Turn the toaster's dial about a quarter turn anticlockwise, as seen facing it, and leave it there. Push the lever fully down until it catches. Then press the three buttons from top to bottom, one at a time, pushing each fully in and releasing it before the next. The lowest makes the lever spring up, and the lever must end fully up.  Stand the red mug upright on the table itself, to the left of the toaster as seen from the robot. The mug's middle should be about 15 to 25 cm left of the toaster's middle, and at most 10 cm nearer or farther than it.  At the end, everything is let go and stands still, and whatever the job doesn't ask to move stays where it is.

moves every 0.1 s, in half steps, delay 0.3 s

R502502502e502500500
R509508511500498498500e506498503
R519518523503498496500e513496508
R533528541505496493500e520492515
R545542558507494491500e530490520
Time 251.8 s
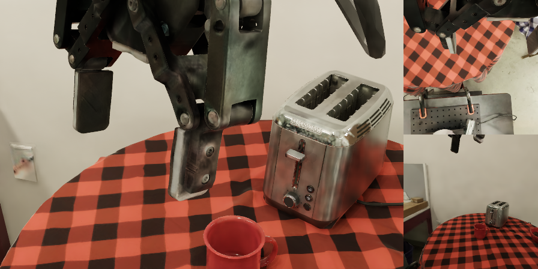C534 R490552315487597478435508576087e400490265

R553556574508492489500e539488527
R559568589510490489500e546486534
R561578601512490487500e551486539
R564586611514490486500e556488546
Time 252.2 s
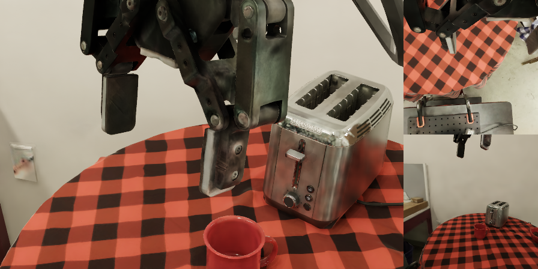C534 R497557323492598481432509573087e404488268

R563594621516490486500e560488550
R559600629518490484500e563492555
R555606634520490485500e566494561
R548612638520490485500e568498566
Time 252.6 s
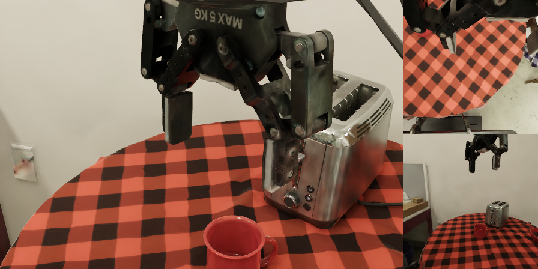C534 R507570339501599488428509569087e412487275

R542616641522490485500e569502570
R534620640524490485500e571506574
R524620638526490485500e569512576
R515620633526490485500e566516577
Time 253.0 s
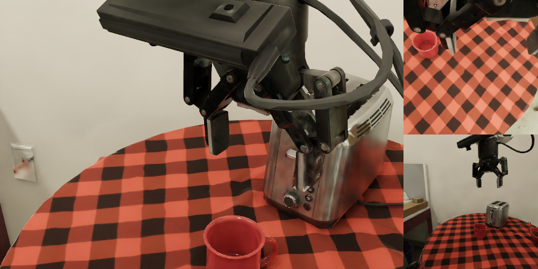C534 R514584357509600497425509565087e420486283

R505620628526490485500e564522579
R496618623528490486500e562526581
R487614615528492486500e560530583
R478610604528492488500e556536582
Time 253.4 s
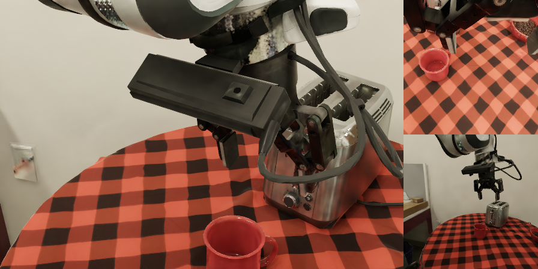C534 R518604379518598512420508560087e432489295

R473602593528494488500e550538579
R469596581528494488500e546542577
R466588570528496490500e541544574
R462582559526496489500e537546571
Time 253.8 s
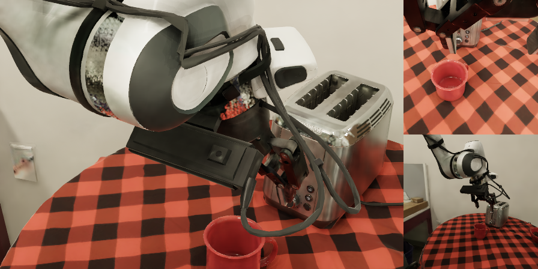C534 R514621395524594526417505556087e440494307

R459572551523496491500e531546567
R458564543523496491500e526544562
R459556533521496491500e523544556
R460548525519498492500e520540549
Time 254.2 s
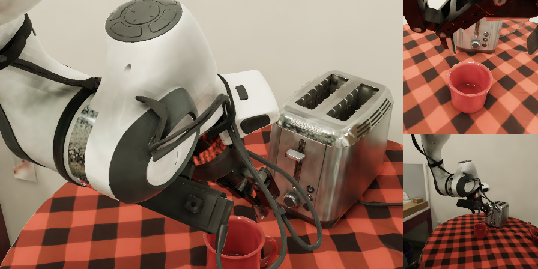C534 R508633404527588538416503554087e446500318

R463540519517498494500e517536543
R468530514515498494500e511532536
R475522509513498494500e508526529
R479516505511498495500e505520523
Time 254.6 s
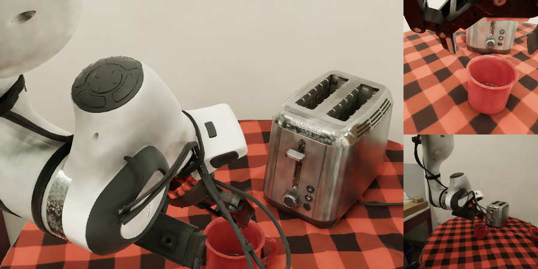C534 R502641408529584547415501552087e449506325

R486508502508500497500e502512514
R490502501e499506508
R494496499
R496494499
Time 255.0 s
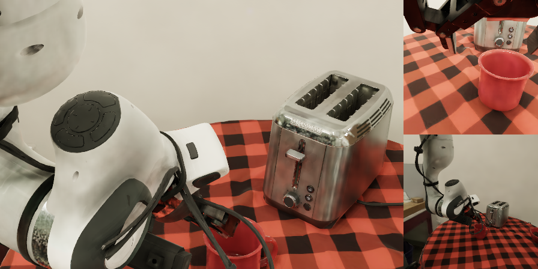C534 R499645409530581551414500551087e450509329

R496492497
R496494497
R496494497
R499496496
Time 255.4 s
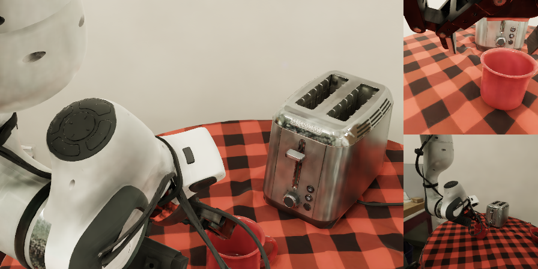C534 R499645410530580551414500551087e450510330

R501496496
R501496496
hold
hold
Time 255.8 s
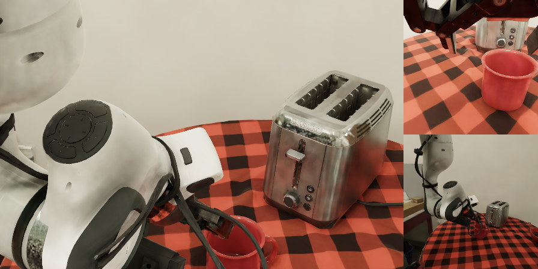C534 R499645409531580552414500552087e450510330

hold
hold
hold
hold
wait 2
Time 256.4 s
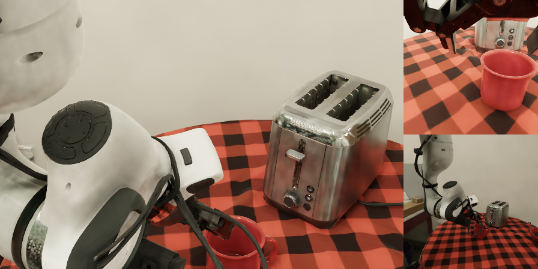C534 R499644409531580552414500552087e450510330

hold
hold
R512524518498500500470
R520542529496500501470
R522546533496500501473
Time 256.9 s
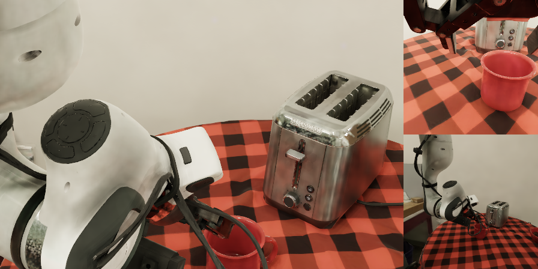C534 R499644409531580552414500552087e450510330

R527556542498500502470
R529558542498500502479
R527558542498500502488
R523550537
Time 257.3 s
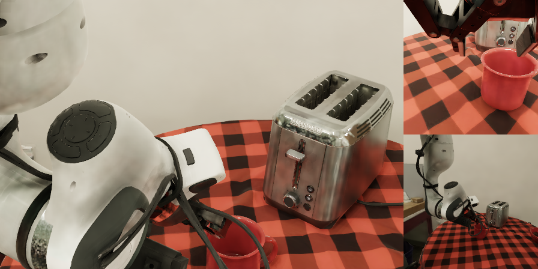C534 R500647411530580551414500551057e451512331

R522544535
R518540531
R516538528
R515538526
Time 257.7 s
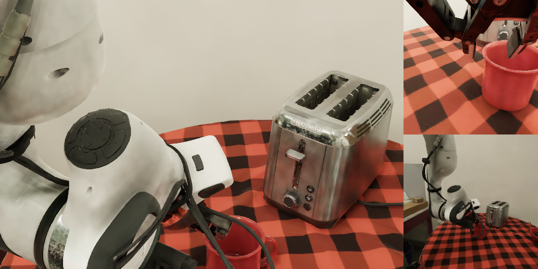C534 R502652414530581551414500551045e453516335

R515538526
R515538526
R513532522
R512528520
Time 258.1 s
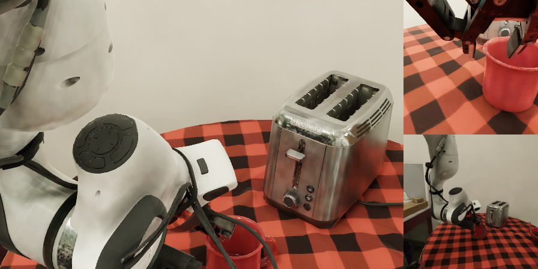C534 R503654416530581551414500551045e454519337

R508524515
R508520515
R506520513
R506518513
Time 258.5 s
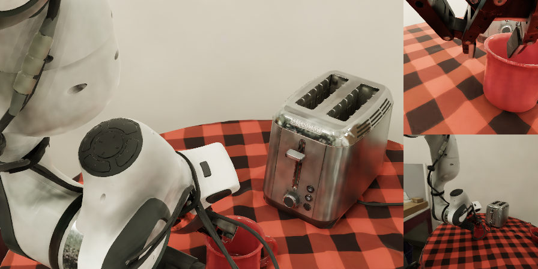C534 R504656417530581551414500551045e455521338

R507518511
R505514509
R501508506
hold
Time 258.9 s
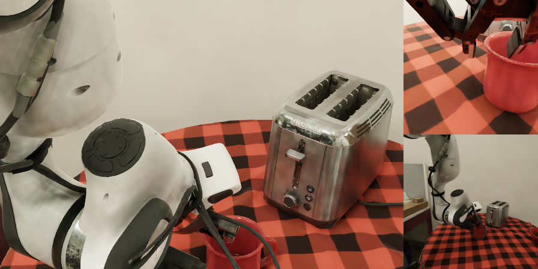C534 R505658418530581550414500551045e455522338

hold
R498496500
R498496498
R496496497
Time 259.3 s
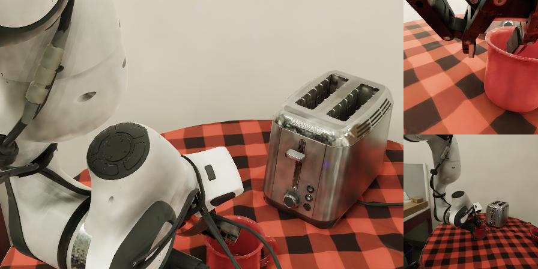C534 R505659419530581550414500551045e456524339

R496496497
R496496497
R498496498
R499496496
R501496496
R501496496
R501496496500500500460
R499496496500500500460
R499498496500500500460
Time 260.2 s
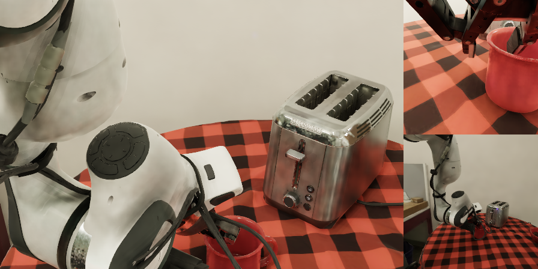C534 R505659419530581550414500551043e456524339

R497498496500500500467
R497500496500500500476
R498500498500500500485
R498500498500500500492
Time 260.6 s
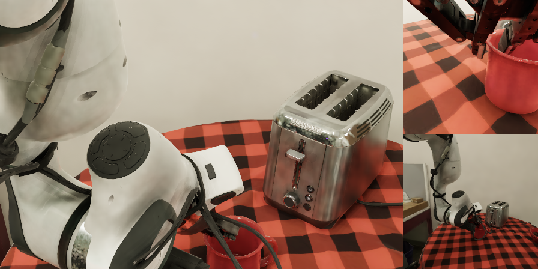C534 R505658419530581550414500552011e456523339

R500500500500500500492
R500500500500500500492
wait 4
R499470504
R497440510
R487436537
R476440559498498500492
R468456572
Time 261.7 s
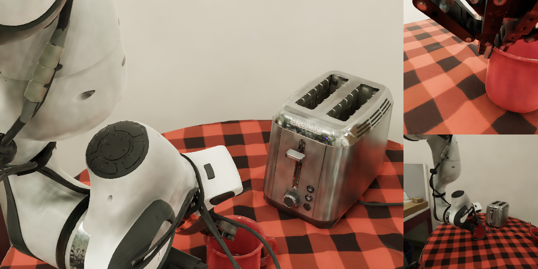C534 R505657419530581551414499551007e455522338

R464474588500496498492
R471488597
R479496600501496496492
R484500605
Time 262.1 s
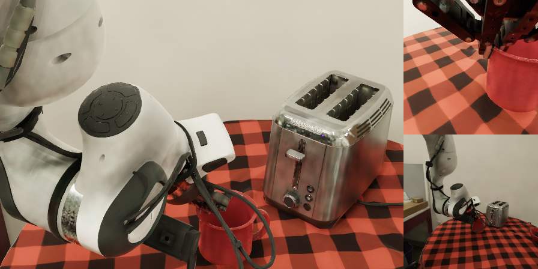C534 R500648427528581551413498550007e450518338

R485504611499498496492
R487506613501498494492
R486508619501498494492
R490510620503498494492
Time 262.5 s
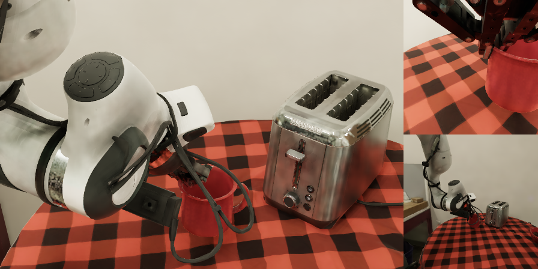C534 R493646441526582551412498548007e443519342

R492510622503498496493
R502512623503496496492
R512514625503496494492
R518516625503496494492
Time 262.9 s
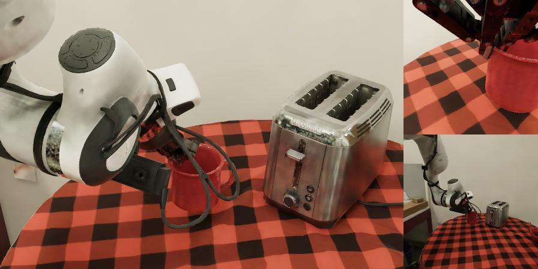C534 R489645455525582551411498546007e439524347

R530520625503498494493
R538524626503496494492
R546526625503496494493
R550532622503496494492
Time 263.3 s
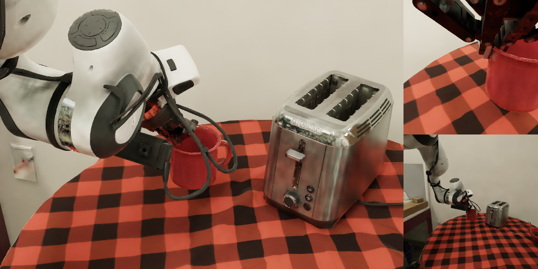C534 R490646469524582551410498544007e439532352

R551534614505494495492
R547534603505494493492
R536532590505492493493
R524536574503492492492
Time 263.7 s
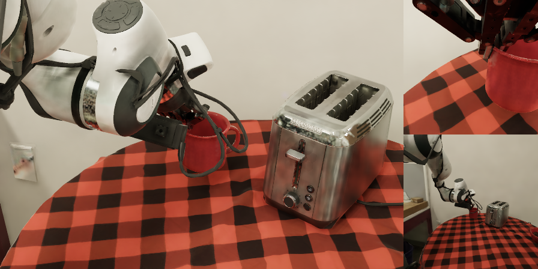C534 R495647480523583551410498544007e441542356

R514538562503492494492
R505538551503494494493
R502536545505494495492
R499532538505494495493
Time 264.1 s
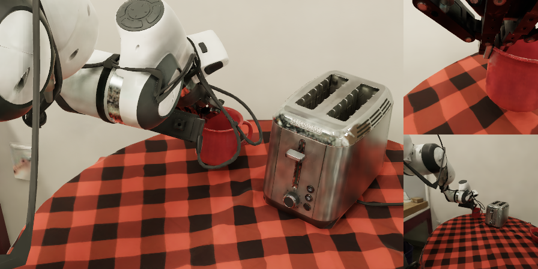C534 R500650488523583551410498543007e443554358

R497530534503494494492
R496530530503494494493
R496530528503494494492
R495526526503494494493
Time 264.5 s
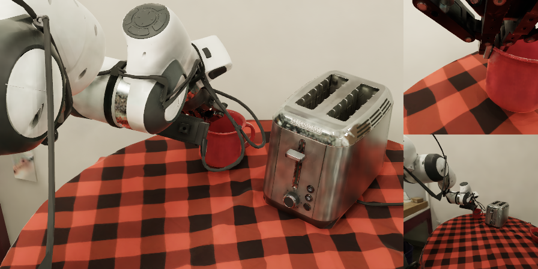C534 R501654491523582552410499543007e444562359

R493520523503494496492
R491514521501494496493
R491512519501494496493
R489510519501494496492
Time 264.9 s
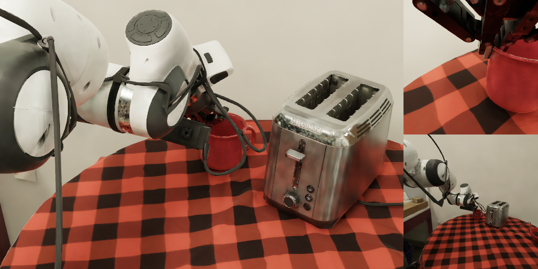C534 R502656492523582552410498543007e445565359

R490510517503494494493
R490508517503496496493
R494502515
R496498512
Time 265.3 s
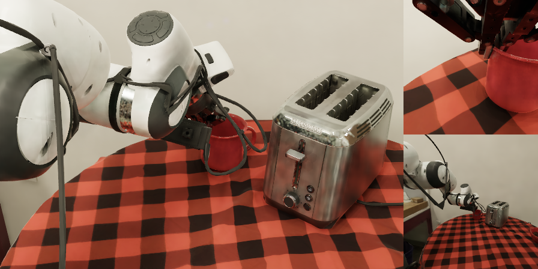C534 R501658492523582552409499541007e445568359

R497498506
R498498502
hold
hold
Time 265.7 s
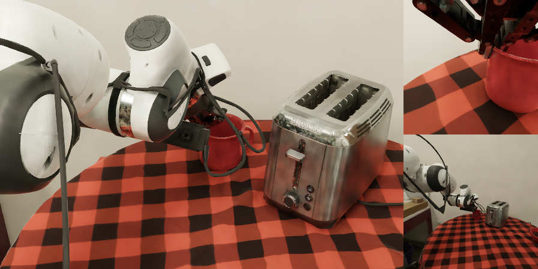C534 R501658494523581554409499541007e445570359

hold
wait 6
R500498498500500498537
R500498498500500498537
R500498498500500500535
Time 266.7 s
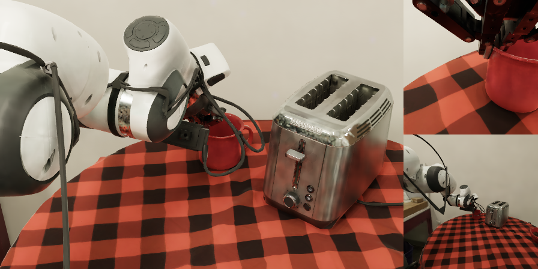C534 R501658494523581554409499540007e445570359

R500498498500500500527
R500498498500500500518
R500500498500500500510
hold
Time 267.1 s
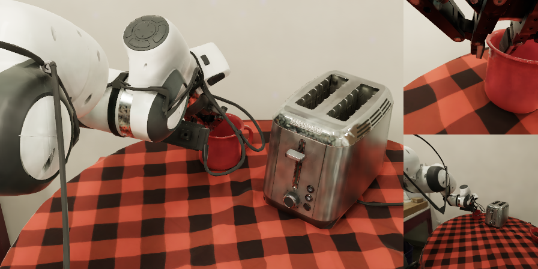C534 R501658494524581554408500540039e444570359

R499502496
hold
hold
hold
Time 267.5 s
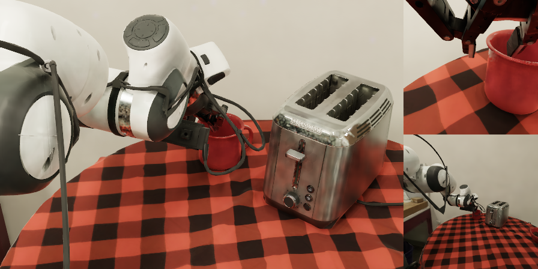C534 R501658494524581554408500540045e445570359

hold
hold
hold
R497468494
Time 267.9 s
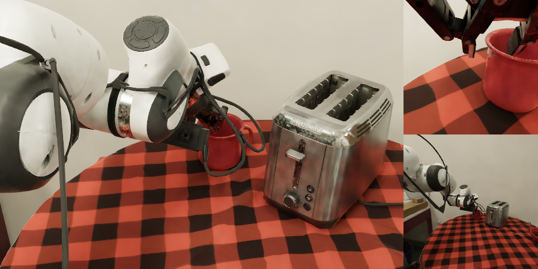C534 R501658494524581554409500540045e444569359

R492436483
R498416455503504508506
R502408428504506515506
R509434404509508525514
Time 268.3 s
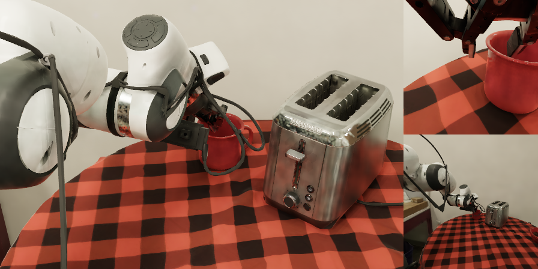C534 R501654494524580555409500541046e445563358

R511462388510508532510
R511484388512508532507
R515492391512508532510
R516492395514508530510
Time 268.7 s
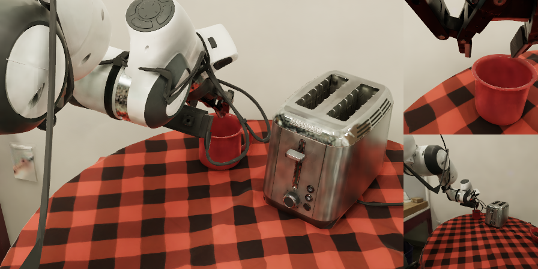C534 R504644483519579558412488545061e451548353

R517490403516510530507
R527488407518510531517
R532488407518512531517
R540488414518512529515
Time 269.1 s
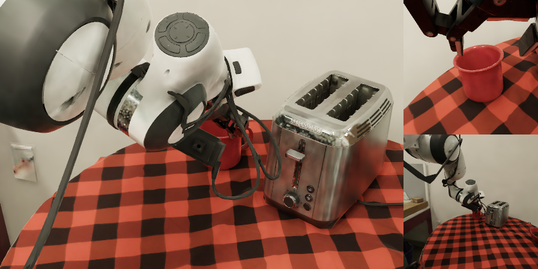C534 R506644470511578562416474548071e462539343

R552492416518514529506
R559498423520516529500
R563504434520516529500
R577512440522516529500
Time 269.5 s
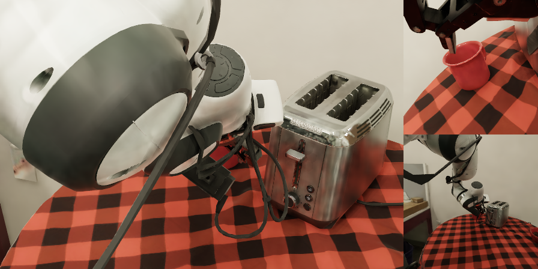C534 R509644456503575567423459549088e476536328

R586518445524518529500
R586518457523516525500
R592522460523516527500
R594522464523514527500
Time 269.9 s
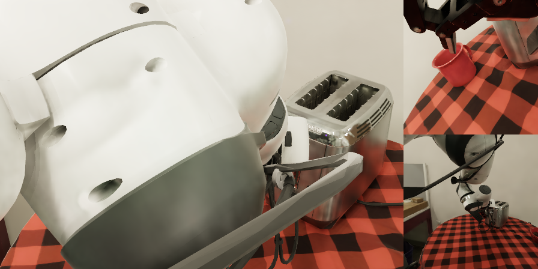C534 R514646444497570571432446550087e487540313

R593518468523514525500
R585510483520512519500
R584508487518512517500
R580508492516512514500
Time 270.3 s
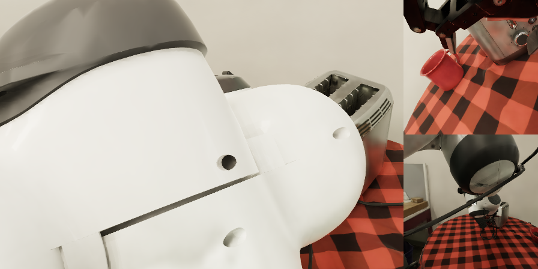C534 R521651436493565576442435549087e494549302

R580508492514512514500
R580506490513510512500
R578506490513510510500
R576504490511510510500
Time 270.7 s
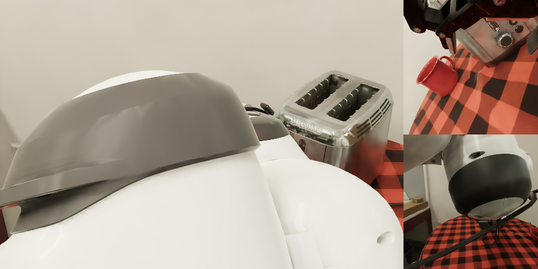C534 R524653433491561579448430548087e497555295

R574504490511510510500
R572506489511510510500
R572506487511510510500
R570504489511508508500
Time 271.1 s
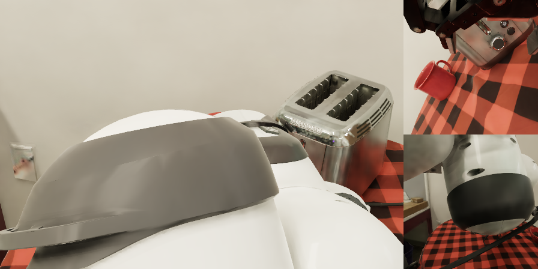C534 R527654431490559580451427547087e498559292

R566502493509508505500
R563500494510508503500
R561498498508508503500
R559498498508508503500
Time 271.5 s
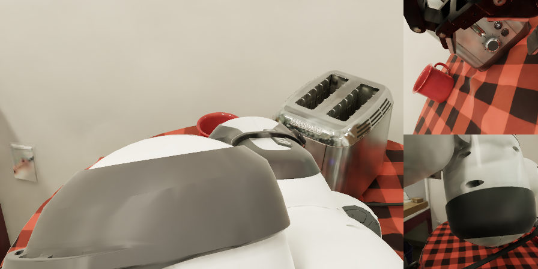C534 R529655430489557581453425547087e498561291

R561498496508508503500
R557500495506506503500
R547500494504506501500
R533500496
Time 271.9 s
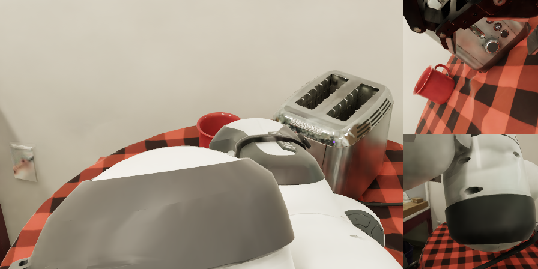C534 R531655430489556582455424546087e499563290

R516498500
R501496504
R496496503
R496498501
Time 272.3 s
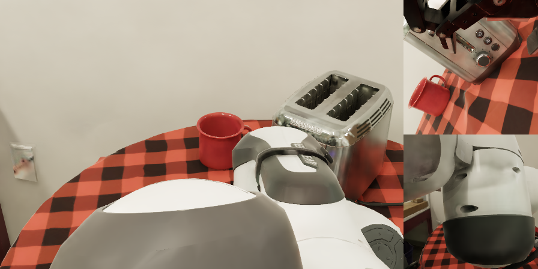C534 R537655429491554584456422545087e499565289

hold
hold
hold
R501502496
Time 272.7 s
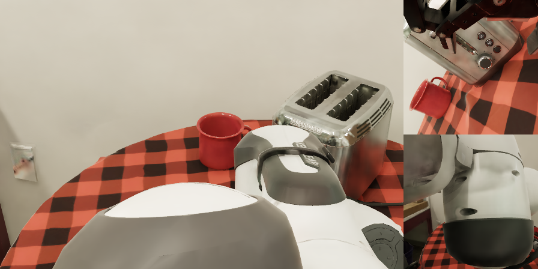C534 R536655430491554584456422545087e499565289

R501502496
R501502496
R501502496
R500514514498498500466
R500522528498496500466
R502526533498496500469
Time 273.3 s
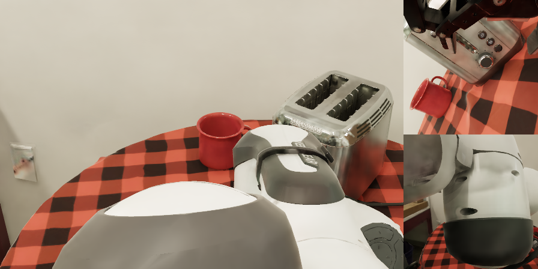C534 R536655430491554584456422545086e499565290

R501528538500496500467
R503526537500498502476
R504528533501500504485
R504526527501500504494
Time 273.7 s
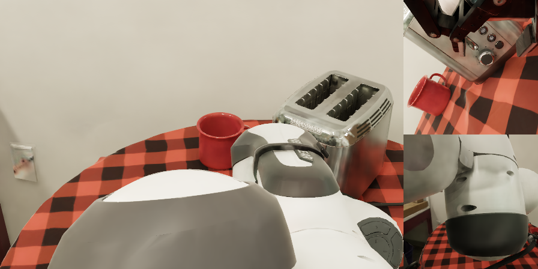C534 R535657434490555583454424545053e498566293

R505524523
R503524521
R503524521
R501524520
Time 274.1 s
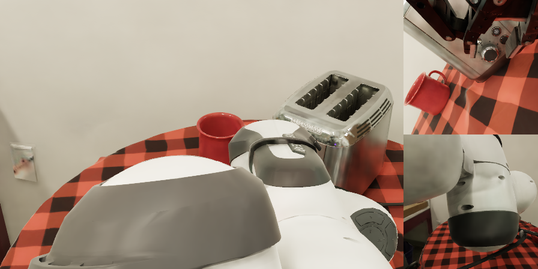C534 R535659438490555583453424545042e498568297

R502522516
R500520512
R501516508
R501514504
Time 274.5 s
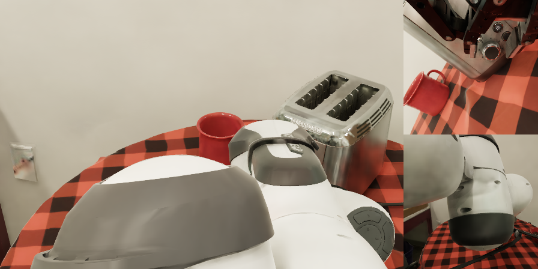C534 R535660440490555583453424545042e497569299

R502514502
R502514502
R502512502
R501508504
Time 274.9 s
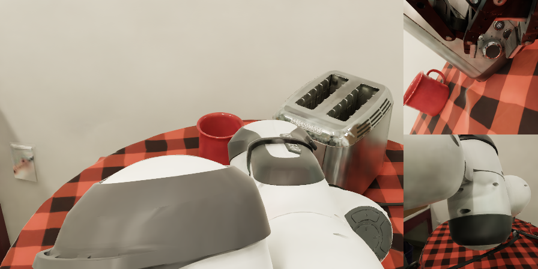C534 R535661440489555583453424545042e497570300

R499504504
R499498504
R499494504
R500494502
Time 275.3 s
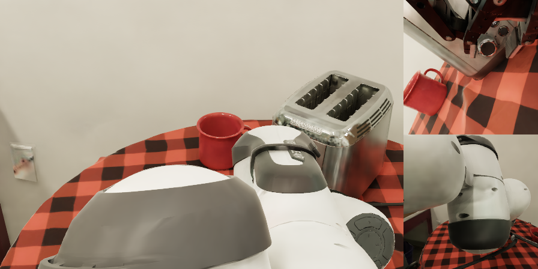C534 R536663440489555583454423545042e497572300

R500494500
R500494500
R500496500
hold
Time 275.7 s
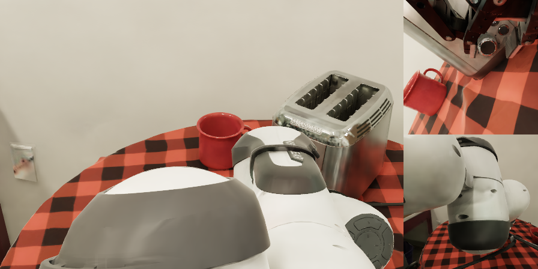C534 R536662441489555583454423545042e497572301

hold
hold
hold
R500502502
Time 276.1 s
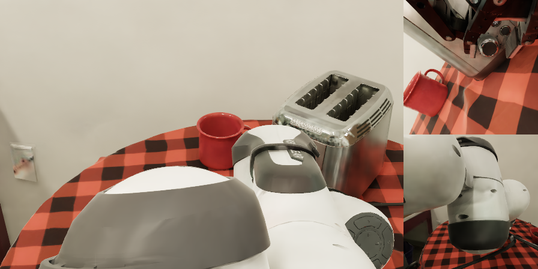C534 R536662441489555583455423545042e497572301

R499506508
R499508510
R499508510
R499508510
R499506508
R501506506
R501504506
R501504504
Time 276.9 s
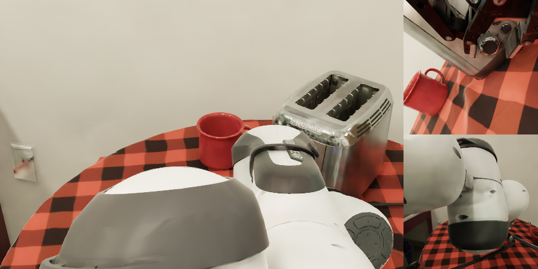C534 R535662442489554583455423544042e497573301

hold
hold
hold
hold
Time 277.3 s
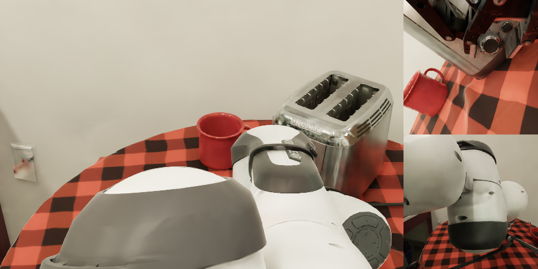C534 R535663443489554583455423544042e496573302

R500500498500500500460
R500500498500500498460
R500500498498500498461
R500500500499500496470
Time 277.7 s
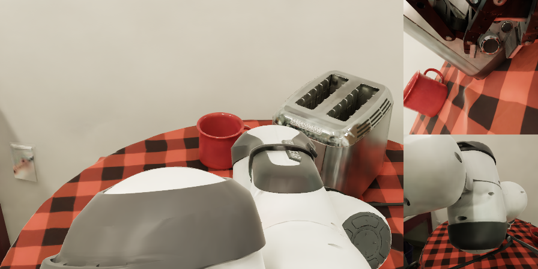C534 R535663443489554583455423544039e496573302

R500508498493500491474
R501516496488498484474
R503518494480496471474
R505518495471496462490
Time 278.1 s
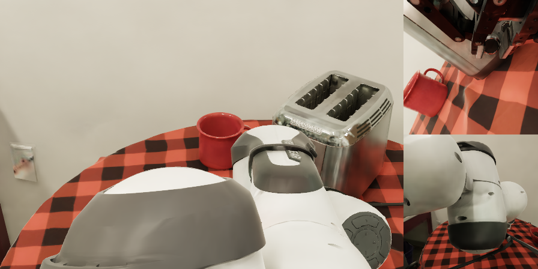C534 R535663443489555583454423544026e496572303

R505520493464496453490
R507520491458496448490
R507520491459498446490
R510520489459498446490
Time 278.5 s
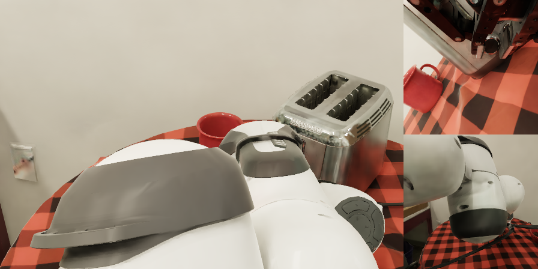C534 R536663443494562578444433549026e494567308

R510522489460498448490
R511522489462498449490
R513522490462498449490
R515522490464498451490
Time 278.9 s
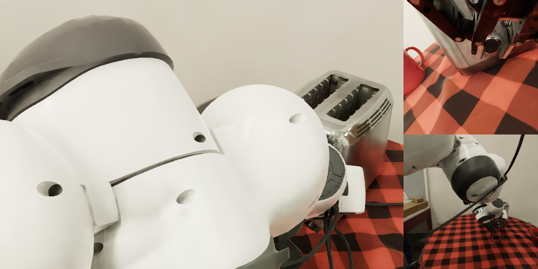C534 R536664442511577563427463557026e484552324

R517522492466498451490
R519522492466498451490
R519522492468498451490
R519520492468496451490
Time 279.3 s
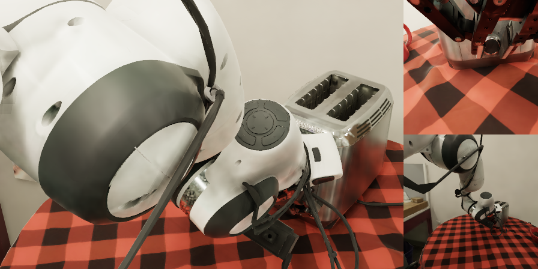C534 R537664442526582550420489559026e470546339

R519520492470496452490
R519520492470496454490
R519520492472496456490
R519520492471498458490
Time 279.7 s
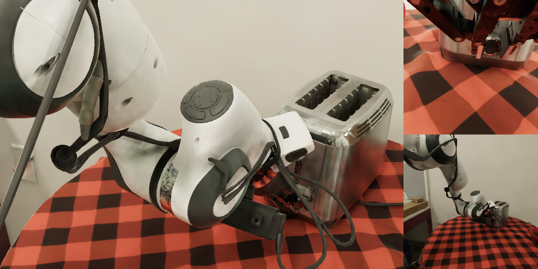C534 R537664442545581537419519556026e450547353

R517520492473498460490
R517520492475498462490
R515520492478498467490
R515518490482498471490
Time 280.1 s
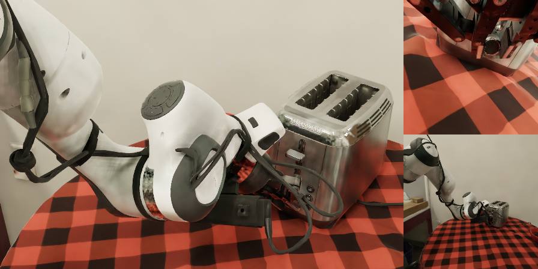C534 R538663441562574526425546548025e431557361

R514518488485500476490
R512516487487500480490
R510516485490500487490
R510518485495502493490
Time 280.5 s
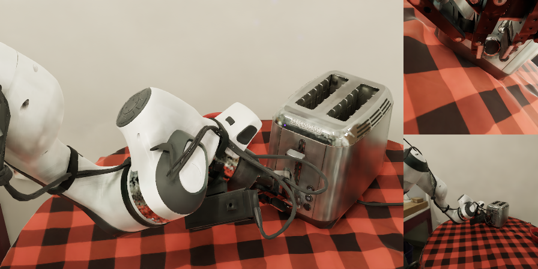C534 R538663441571567521431560542025e421566363

R508518485498502498540
R506518483498504500540
R493512463502504502540
R477504443503504506535
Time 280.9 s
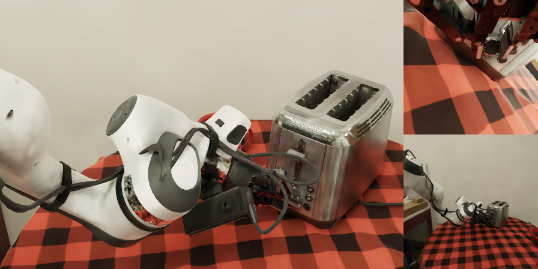C534 R538663441575563519435565539026e417570363

R469478431512506518460
R462454424518508529460
R464428437523508539460
R466410451524506546460
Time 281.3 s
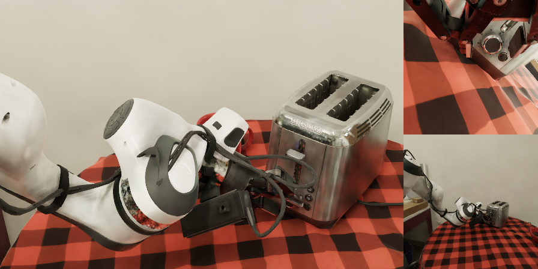C534 R537663439575563521435564540055e417567363

R468396469526502548463
R468390480526500550472
R470388486528498548481
R469390490528498546490
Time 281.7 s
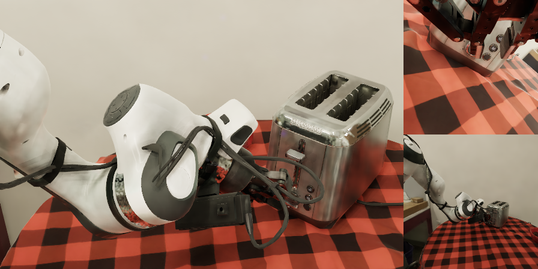C534 R535653434566571525429547552019e423549360

R479410503526498544500
R490430515525498542500
R498460518516496532500
R504484515509496523500
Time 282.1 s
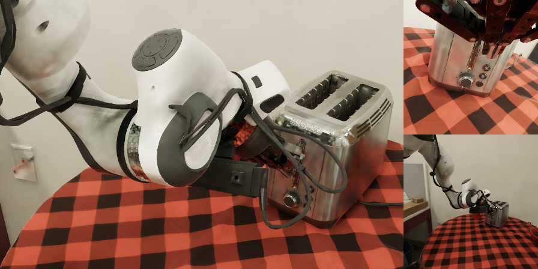C534 R535638436550578536423522560000e439528350

R504502513504494515500
R500512514503494510500
R502514514503494508500
R506516513501496508500
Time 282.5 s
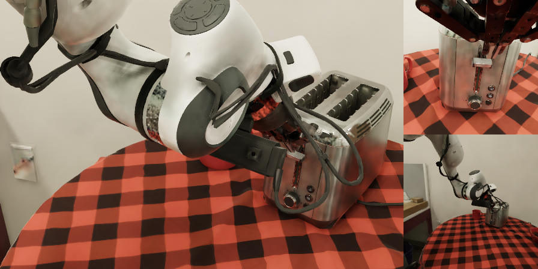C534 R536631439540581543421506561000e450521341

R512516514501496508500
R511516510499496506500
R507516505499496504500
R504518501
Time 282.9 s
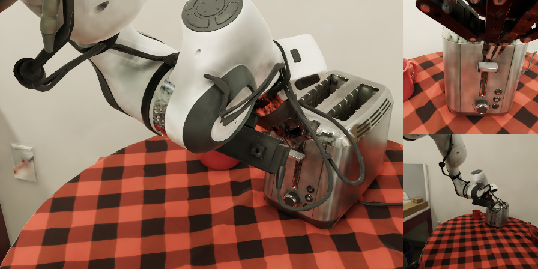C534 R536631441537581545421501561000e453522339

R502518498
R500516498
R503516496
R503514496
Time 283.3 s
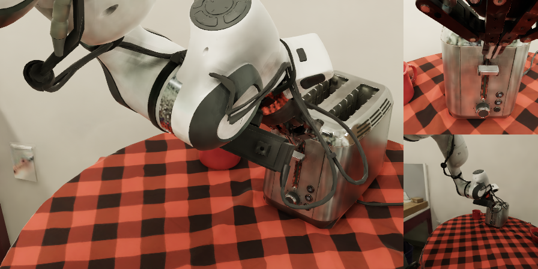C534 R537631442536581546421500561000e454523339

R502510498
R500504500
hold
R496498501
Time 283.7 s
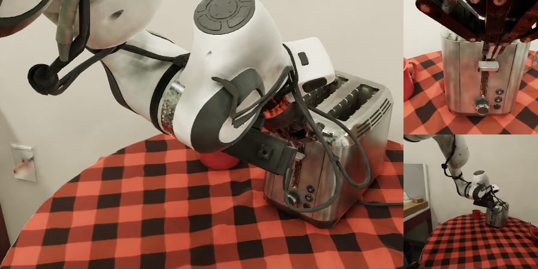C534 R537633442535582546420501560000e455523339

hold
hold
hold
hold
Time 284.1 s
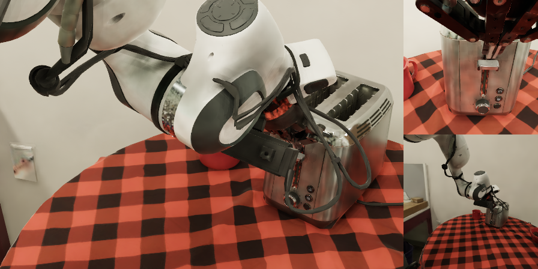C534 R537633442534582546420500560000e456524339

R502514502500502500500
R505530505500506500500
R505546507
R507556509
R511560510
R511562508
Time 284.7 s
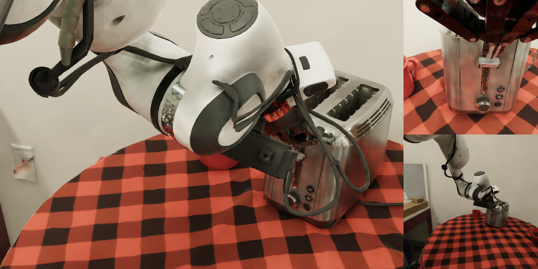C534 R537636442534582545420499560000e456525340

R509562505
R507562505503504496500
R506558503
R506552503
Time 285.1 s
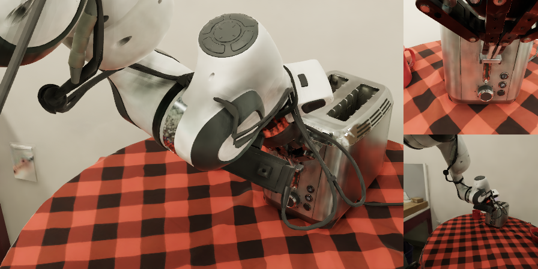C534 R537643442534583544420500560000e457529342

R502552500
R502554498
R500556498
R501554496
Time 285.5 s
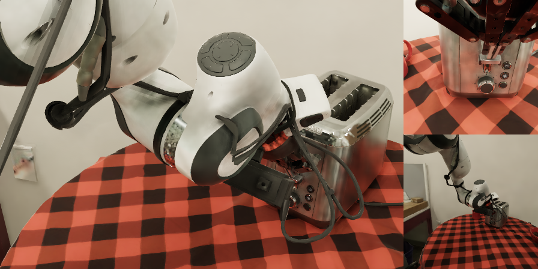C534 R538647443534583545420501561000e458533344

R499552496
R499548494
R499546494
R497548494
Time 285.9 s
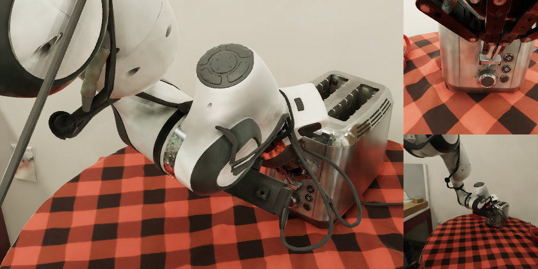C534 R538651443535582545420501561000e459536345

R497552494
R497556494
R490532485
R483510476
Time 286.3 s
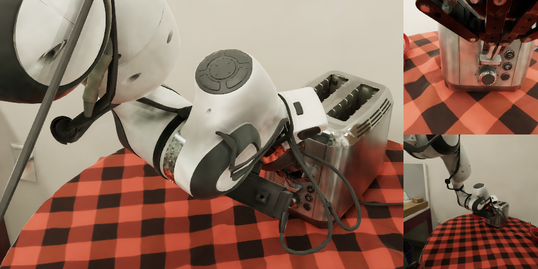C534 R538652443536582545420501561000e459536345

R479494463504504501500
R474476450508504497500
R484480435513502494500
R495484431515502490500
R500486439513500490500
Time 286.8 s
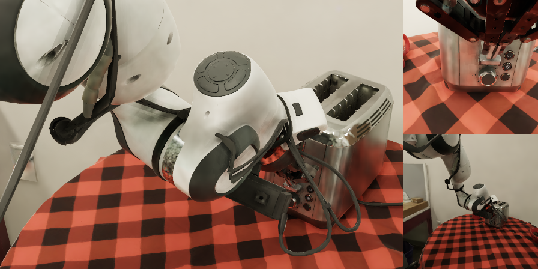C534 R537651441537580547421500562000e460536343

R502496456511498489500
R499502474509496491500
R498506488509496491500
R499508494509496493500
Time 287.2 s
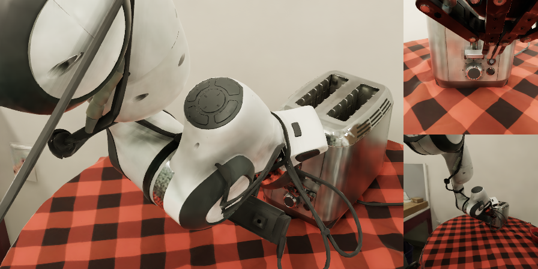C534 R539651434541576551422500563000e464535340

R500508500507496493500
R501506506505498495500
R503502510505498495500
R506500515504498497500
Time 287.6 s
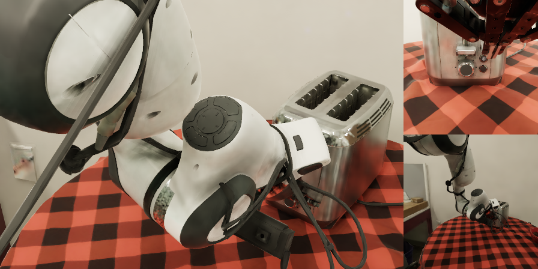C534 R540653433542574553422500563000e466536339

R508502517504498497500
R506502515504498497500
R502502512
R501502510
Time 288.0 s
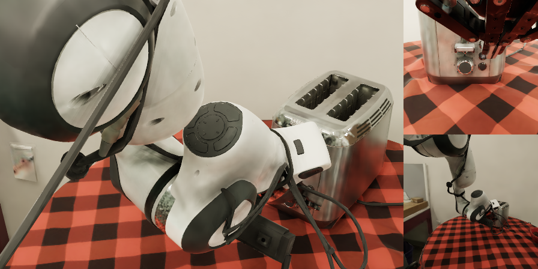C534 R541653433543573553422500563000e467537339

R499500508
R499500508
R499500508
R499500506
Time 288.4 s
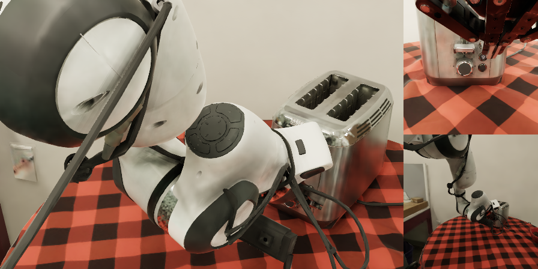C534 R541654434543573553422500563000e467538339

R499500504
hold
hold
hold
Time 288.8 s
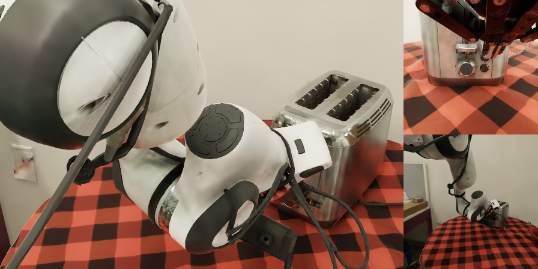C534 R541654435543572554421501562000e467539340

hold
hold
R503500504
R505504509
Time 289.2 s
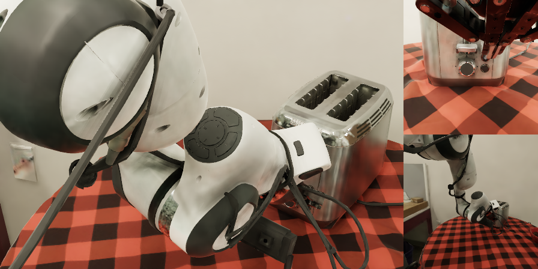C534 R541654435543572555422500562000e468539340

R509506511
R509508511
R505508509
R503508506
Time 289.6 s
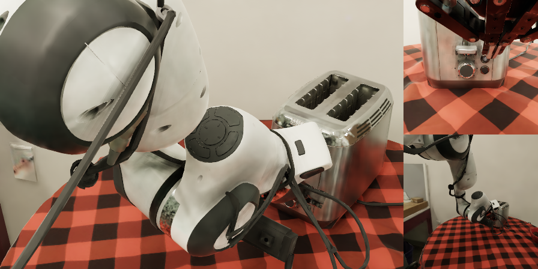C534 R542654436543571555422500562000e468540340

R499506504
R500506502
R498506502
R498504502
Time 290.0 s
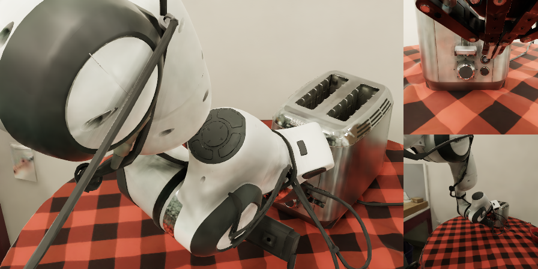C534 R543654437544571555422500562000e468541340

R498504502
R498504502
hold
R500504502
R503504504
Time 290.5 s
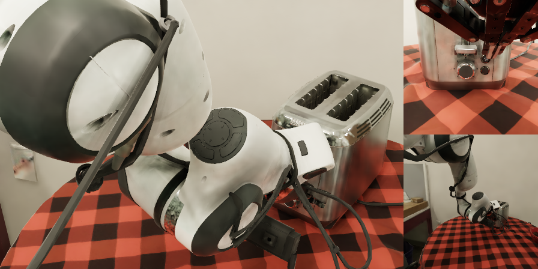C534 R543655437543572555422499562000e468541340

R507506507
R509506509
R511504510
R513504510
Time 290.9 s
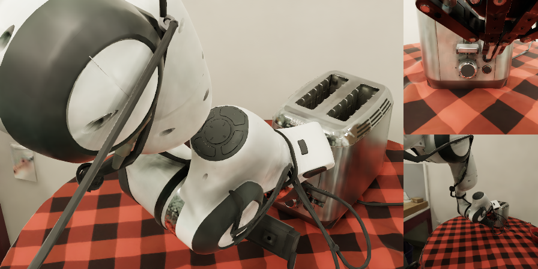C534 R543655437542572555422499562000e468541340

R513502510
R515502512
R515500512
R515500512
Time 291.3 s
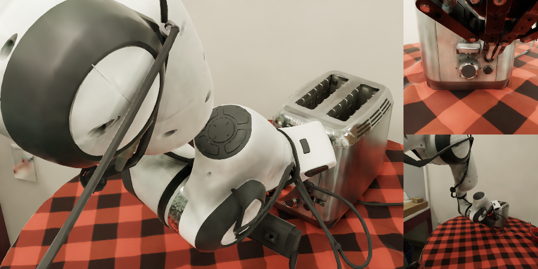C534 R543656439542573555421499562000e468542341

R501492494
R489488478
R489488478
R480488467
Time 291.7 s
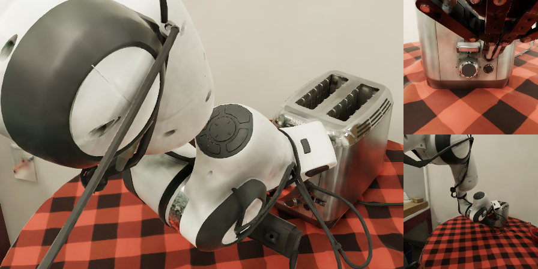C534 R543656438542573554421499562000e468542341

R473486458
R475484460
R478492465
R484498472
R487498476
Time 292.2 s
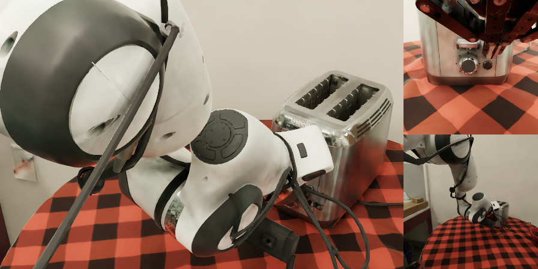C534 R542657436542572554421499562000e468542340

R492498483
R499500490
R499498490
R503500494
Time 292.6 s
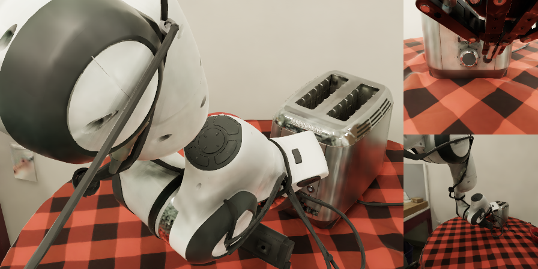C534 R540658435542573554421500562000e468542340

R506502497
R508502501
R510502503
R512502504
R510502503
R508502501
R508500501
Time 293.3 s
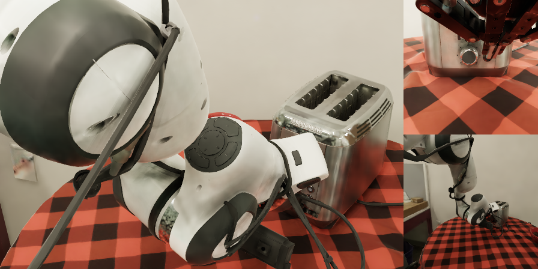C534 R541659436542573554421500562000e468542341

R506500499
R504500499
R504500497
R504500497
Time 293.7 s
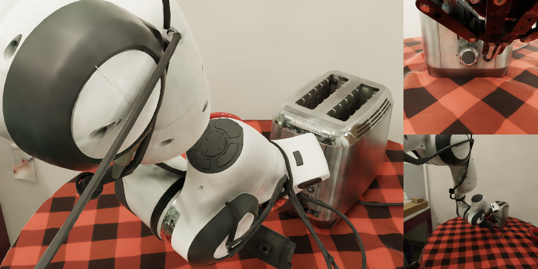C534 R541659436542572554421500562000e468543341

R504498497
R504498499
hold
hold
hold
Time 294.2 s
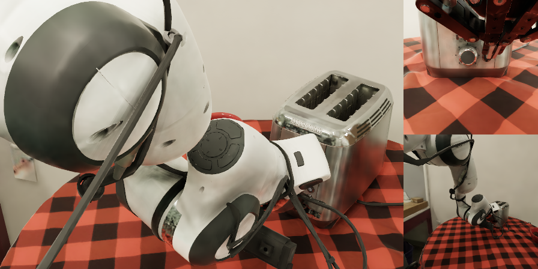C534 R542659436542572554422499562000e469543341

hold
R503502504
R505504507
R505504509
R505504507
R503504504
hold
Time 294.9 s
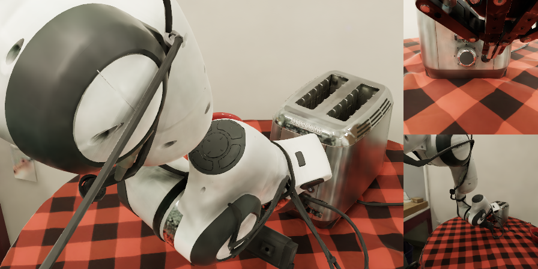C534 R542659436543572555422500562000e469544341

hold
hold
R499502504
R501504506
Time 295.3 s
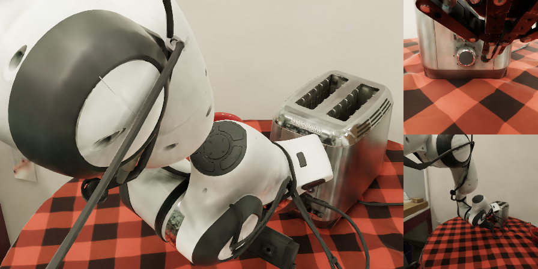C534 R543659437543572555422500562000e469545341

R503504508
R505506511
R507506511
R507504511
R506504513
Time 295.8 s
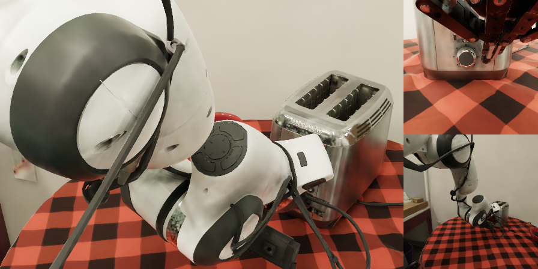C534 R544659438543571555422500562000e469546341

R508502515
R508502515
R508502515
R496496497
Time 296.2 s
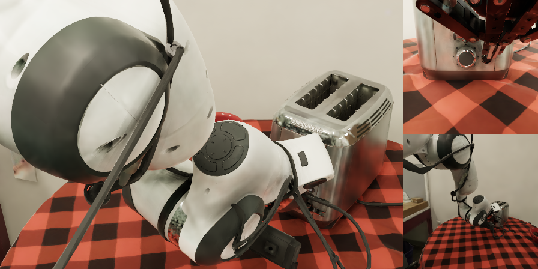C534 R544660438543571555422500562000e469546341

R484490482
R482490481
R474490470
R467490461
R469488464
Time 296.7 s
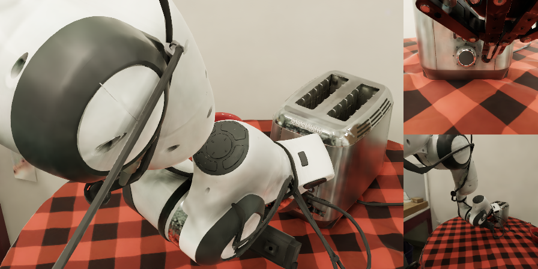C534 R543660437543572555422500562000e469546342

R472496468
R479502475
R483500480
R488500486
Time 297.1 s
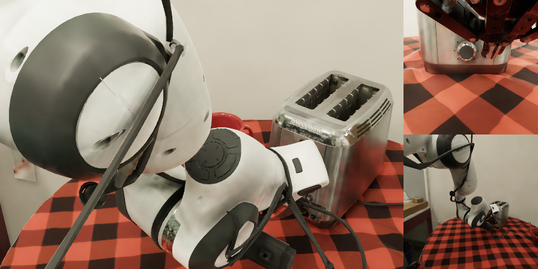C534 R541661435544571555422500562000e469545341

R493502491
R493500493
R497502496
R500504500
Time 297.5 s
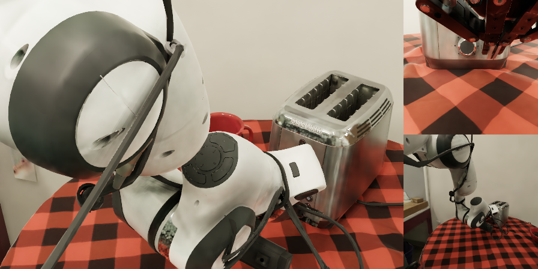C534 R541662434543572554422500562000e469546341

R502506502
R503506504
R505506507
R505506507
R503506504
R502504502
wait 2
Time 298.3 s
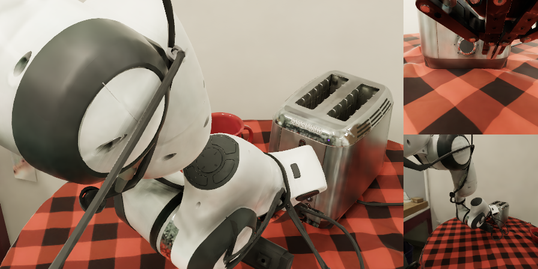C534 R542663435544571555422500562000e469547342

hold
hold
hold
R500502502
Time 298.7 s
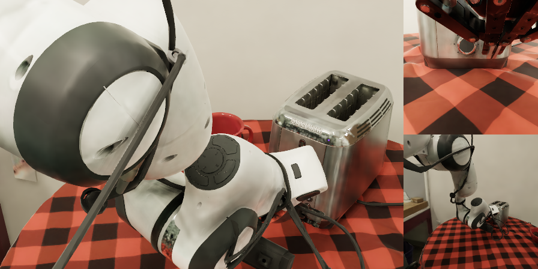C534 R542663435543572555422500562000e469547342

R501504506
R503506510
R504506513
R506508515
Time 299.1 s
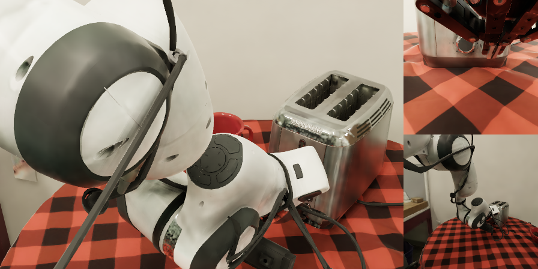C534 R542663435543572554422500562000e469547342

R506508515
R508506515
R508504515
R508502517
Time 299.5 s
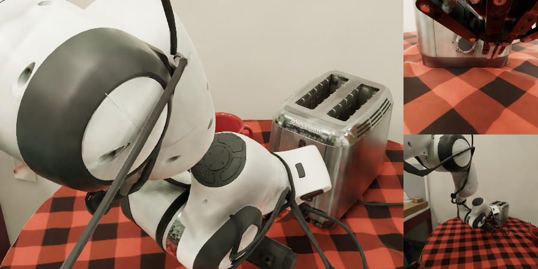C534 R543664437543572554422500562000e469548342

R508502517
R508500515
R508500515
R496494501
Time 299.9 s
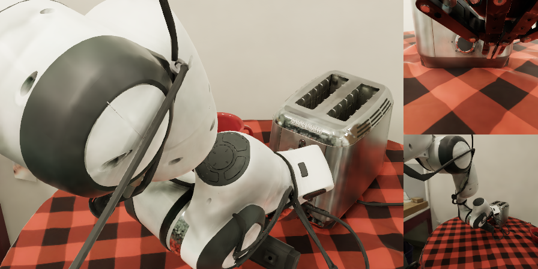C534 R544665437542573554422500562000e469549342

R484488486
R475482474
R465474463
R451460445500500498514
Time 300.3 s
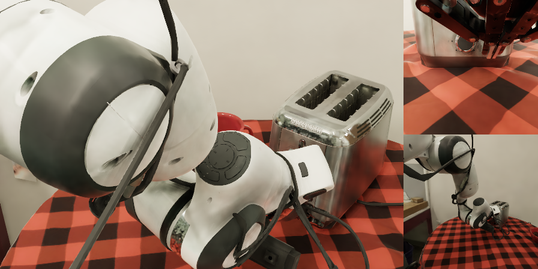C534 R544665437542573554422499562000e469549342

R441448430
R437420425496498501538
R436396423493498505530
R439372425491500509540
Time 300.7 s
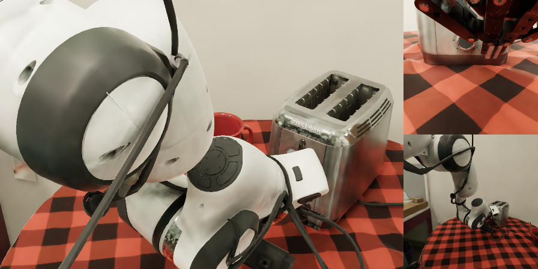C534 R540662433543572554422500562013e468543340

R439360425489500511540
R446396434489500509540
R455434446491500507540
R466470453493502505540
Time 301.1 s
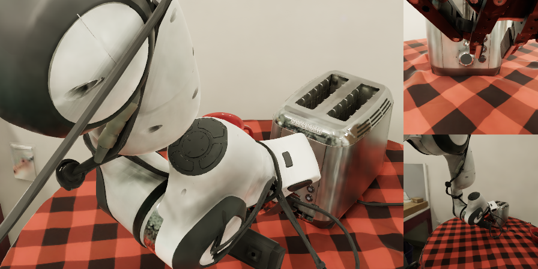C534 R536650428542573553421500562038e466532336

R475494462496502503533
R482500471497504504524
R487496476498504502516
R490490483500502502508
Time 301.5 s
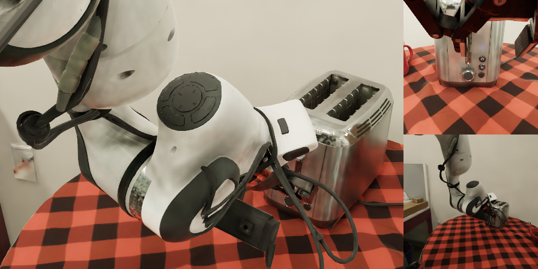C534 R531642423540576551421500561076e462521332

R495486489
R497488494
R498494500
hold
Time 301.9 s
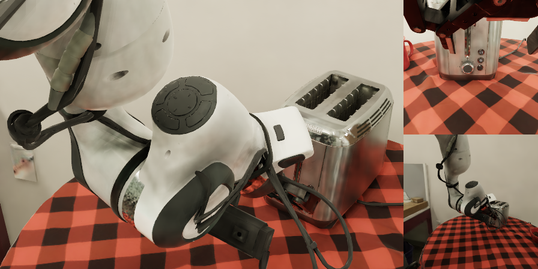C534 R530642421539577550421500562087e461519331

R499502504
R501504504
R504504503
R504504503
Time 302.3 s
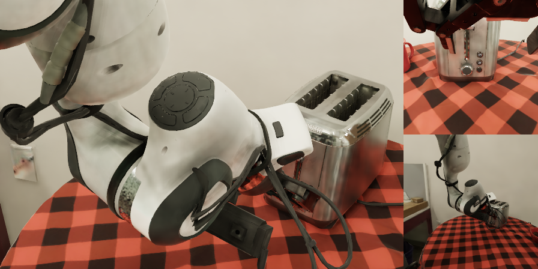C534 R530641420539577551421499562087e461518330

R504504503
R501504504
R501504504
R501504504
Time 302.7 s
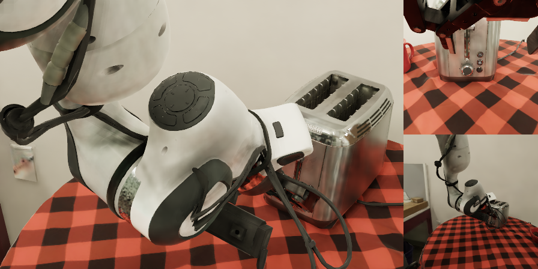C534 R530641420539577551421499562087e461518330

R504504503
R504504503
R504502503
R503500504
R505500505
R505498505
R504500503
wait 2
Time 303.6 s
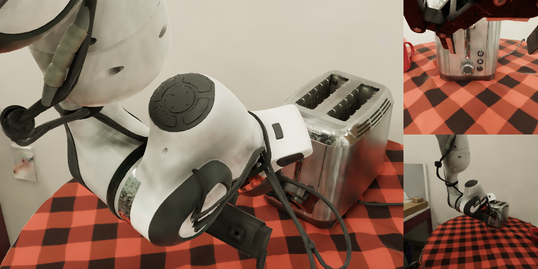C534 R530641421539577551421499562087e461519330

hold
hold
hold
hold
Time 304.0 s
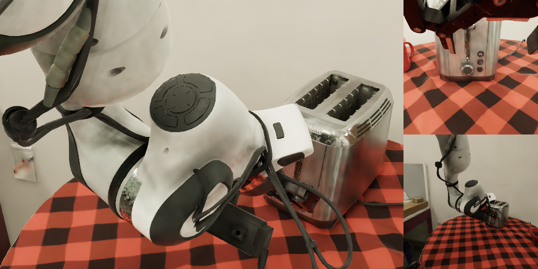C534 R530641421539577551421499562087e461519330

hold
hold
hold
hold
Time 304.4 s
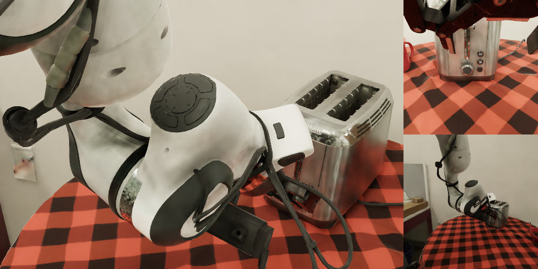C534 R530641421539577551421499562087e461519330

hold
hold
hold
hold
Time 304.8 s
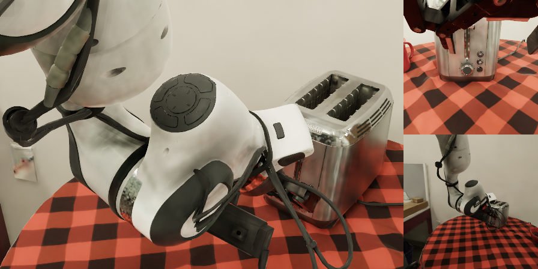C534 R530641421539577551421499562087e461519330

hold
hold
hold
hold
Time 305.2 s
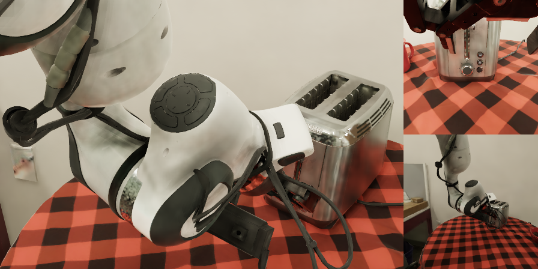C534 R530641421539577551421499562087e461519330

done
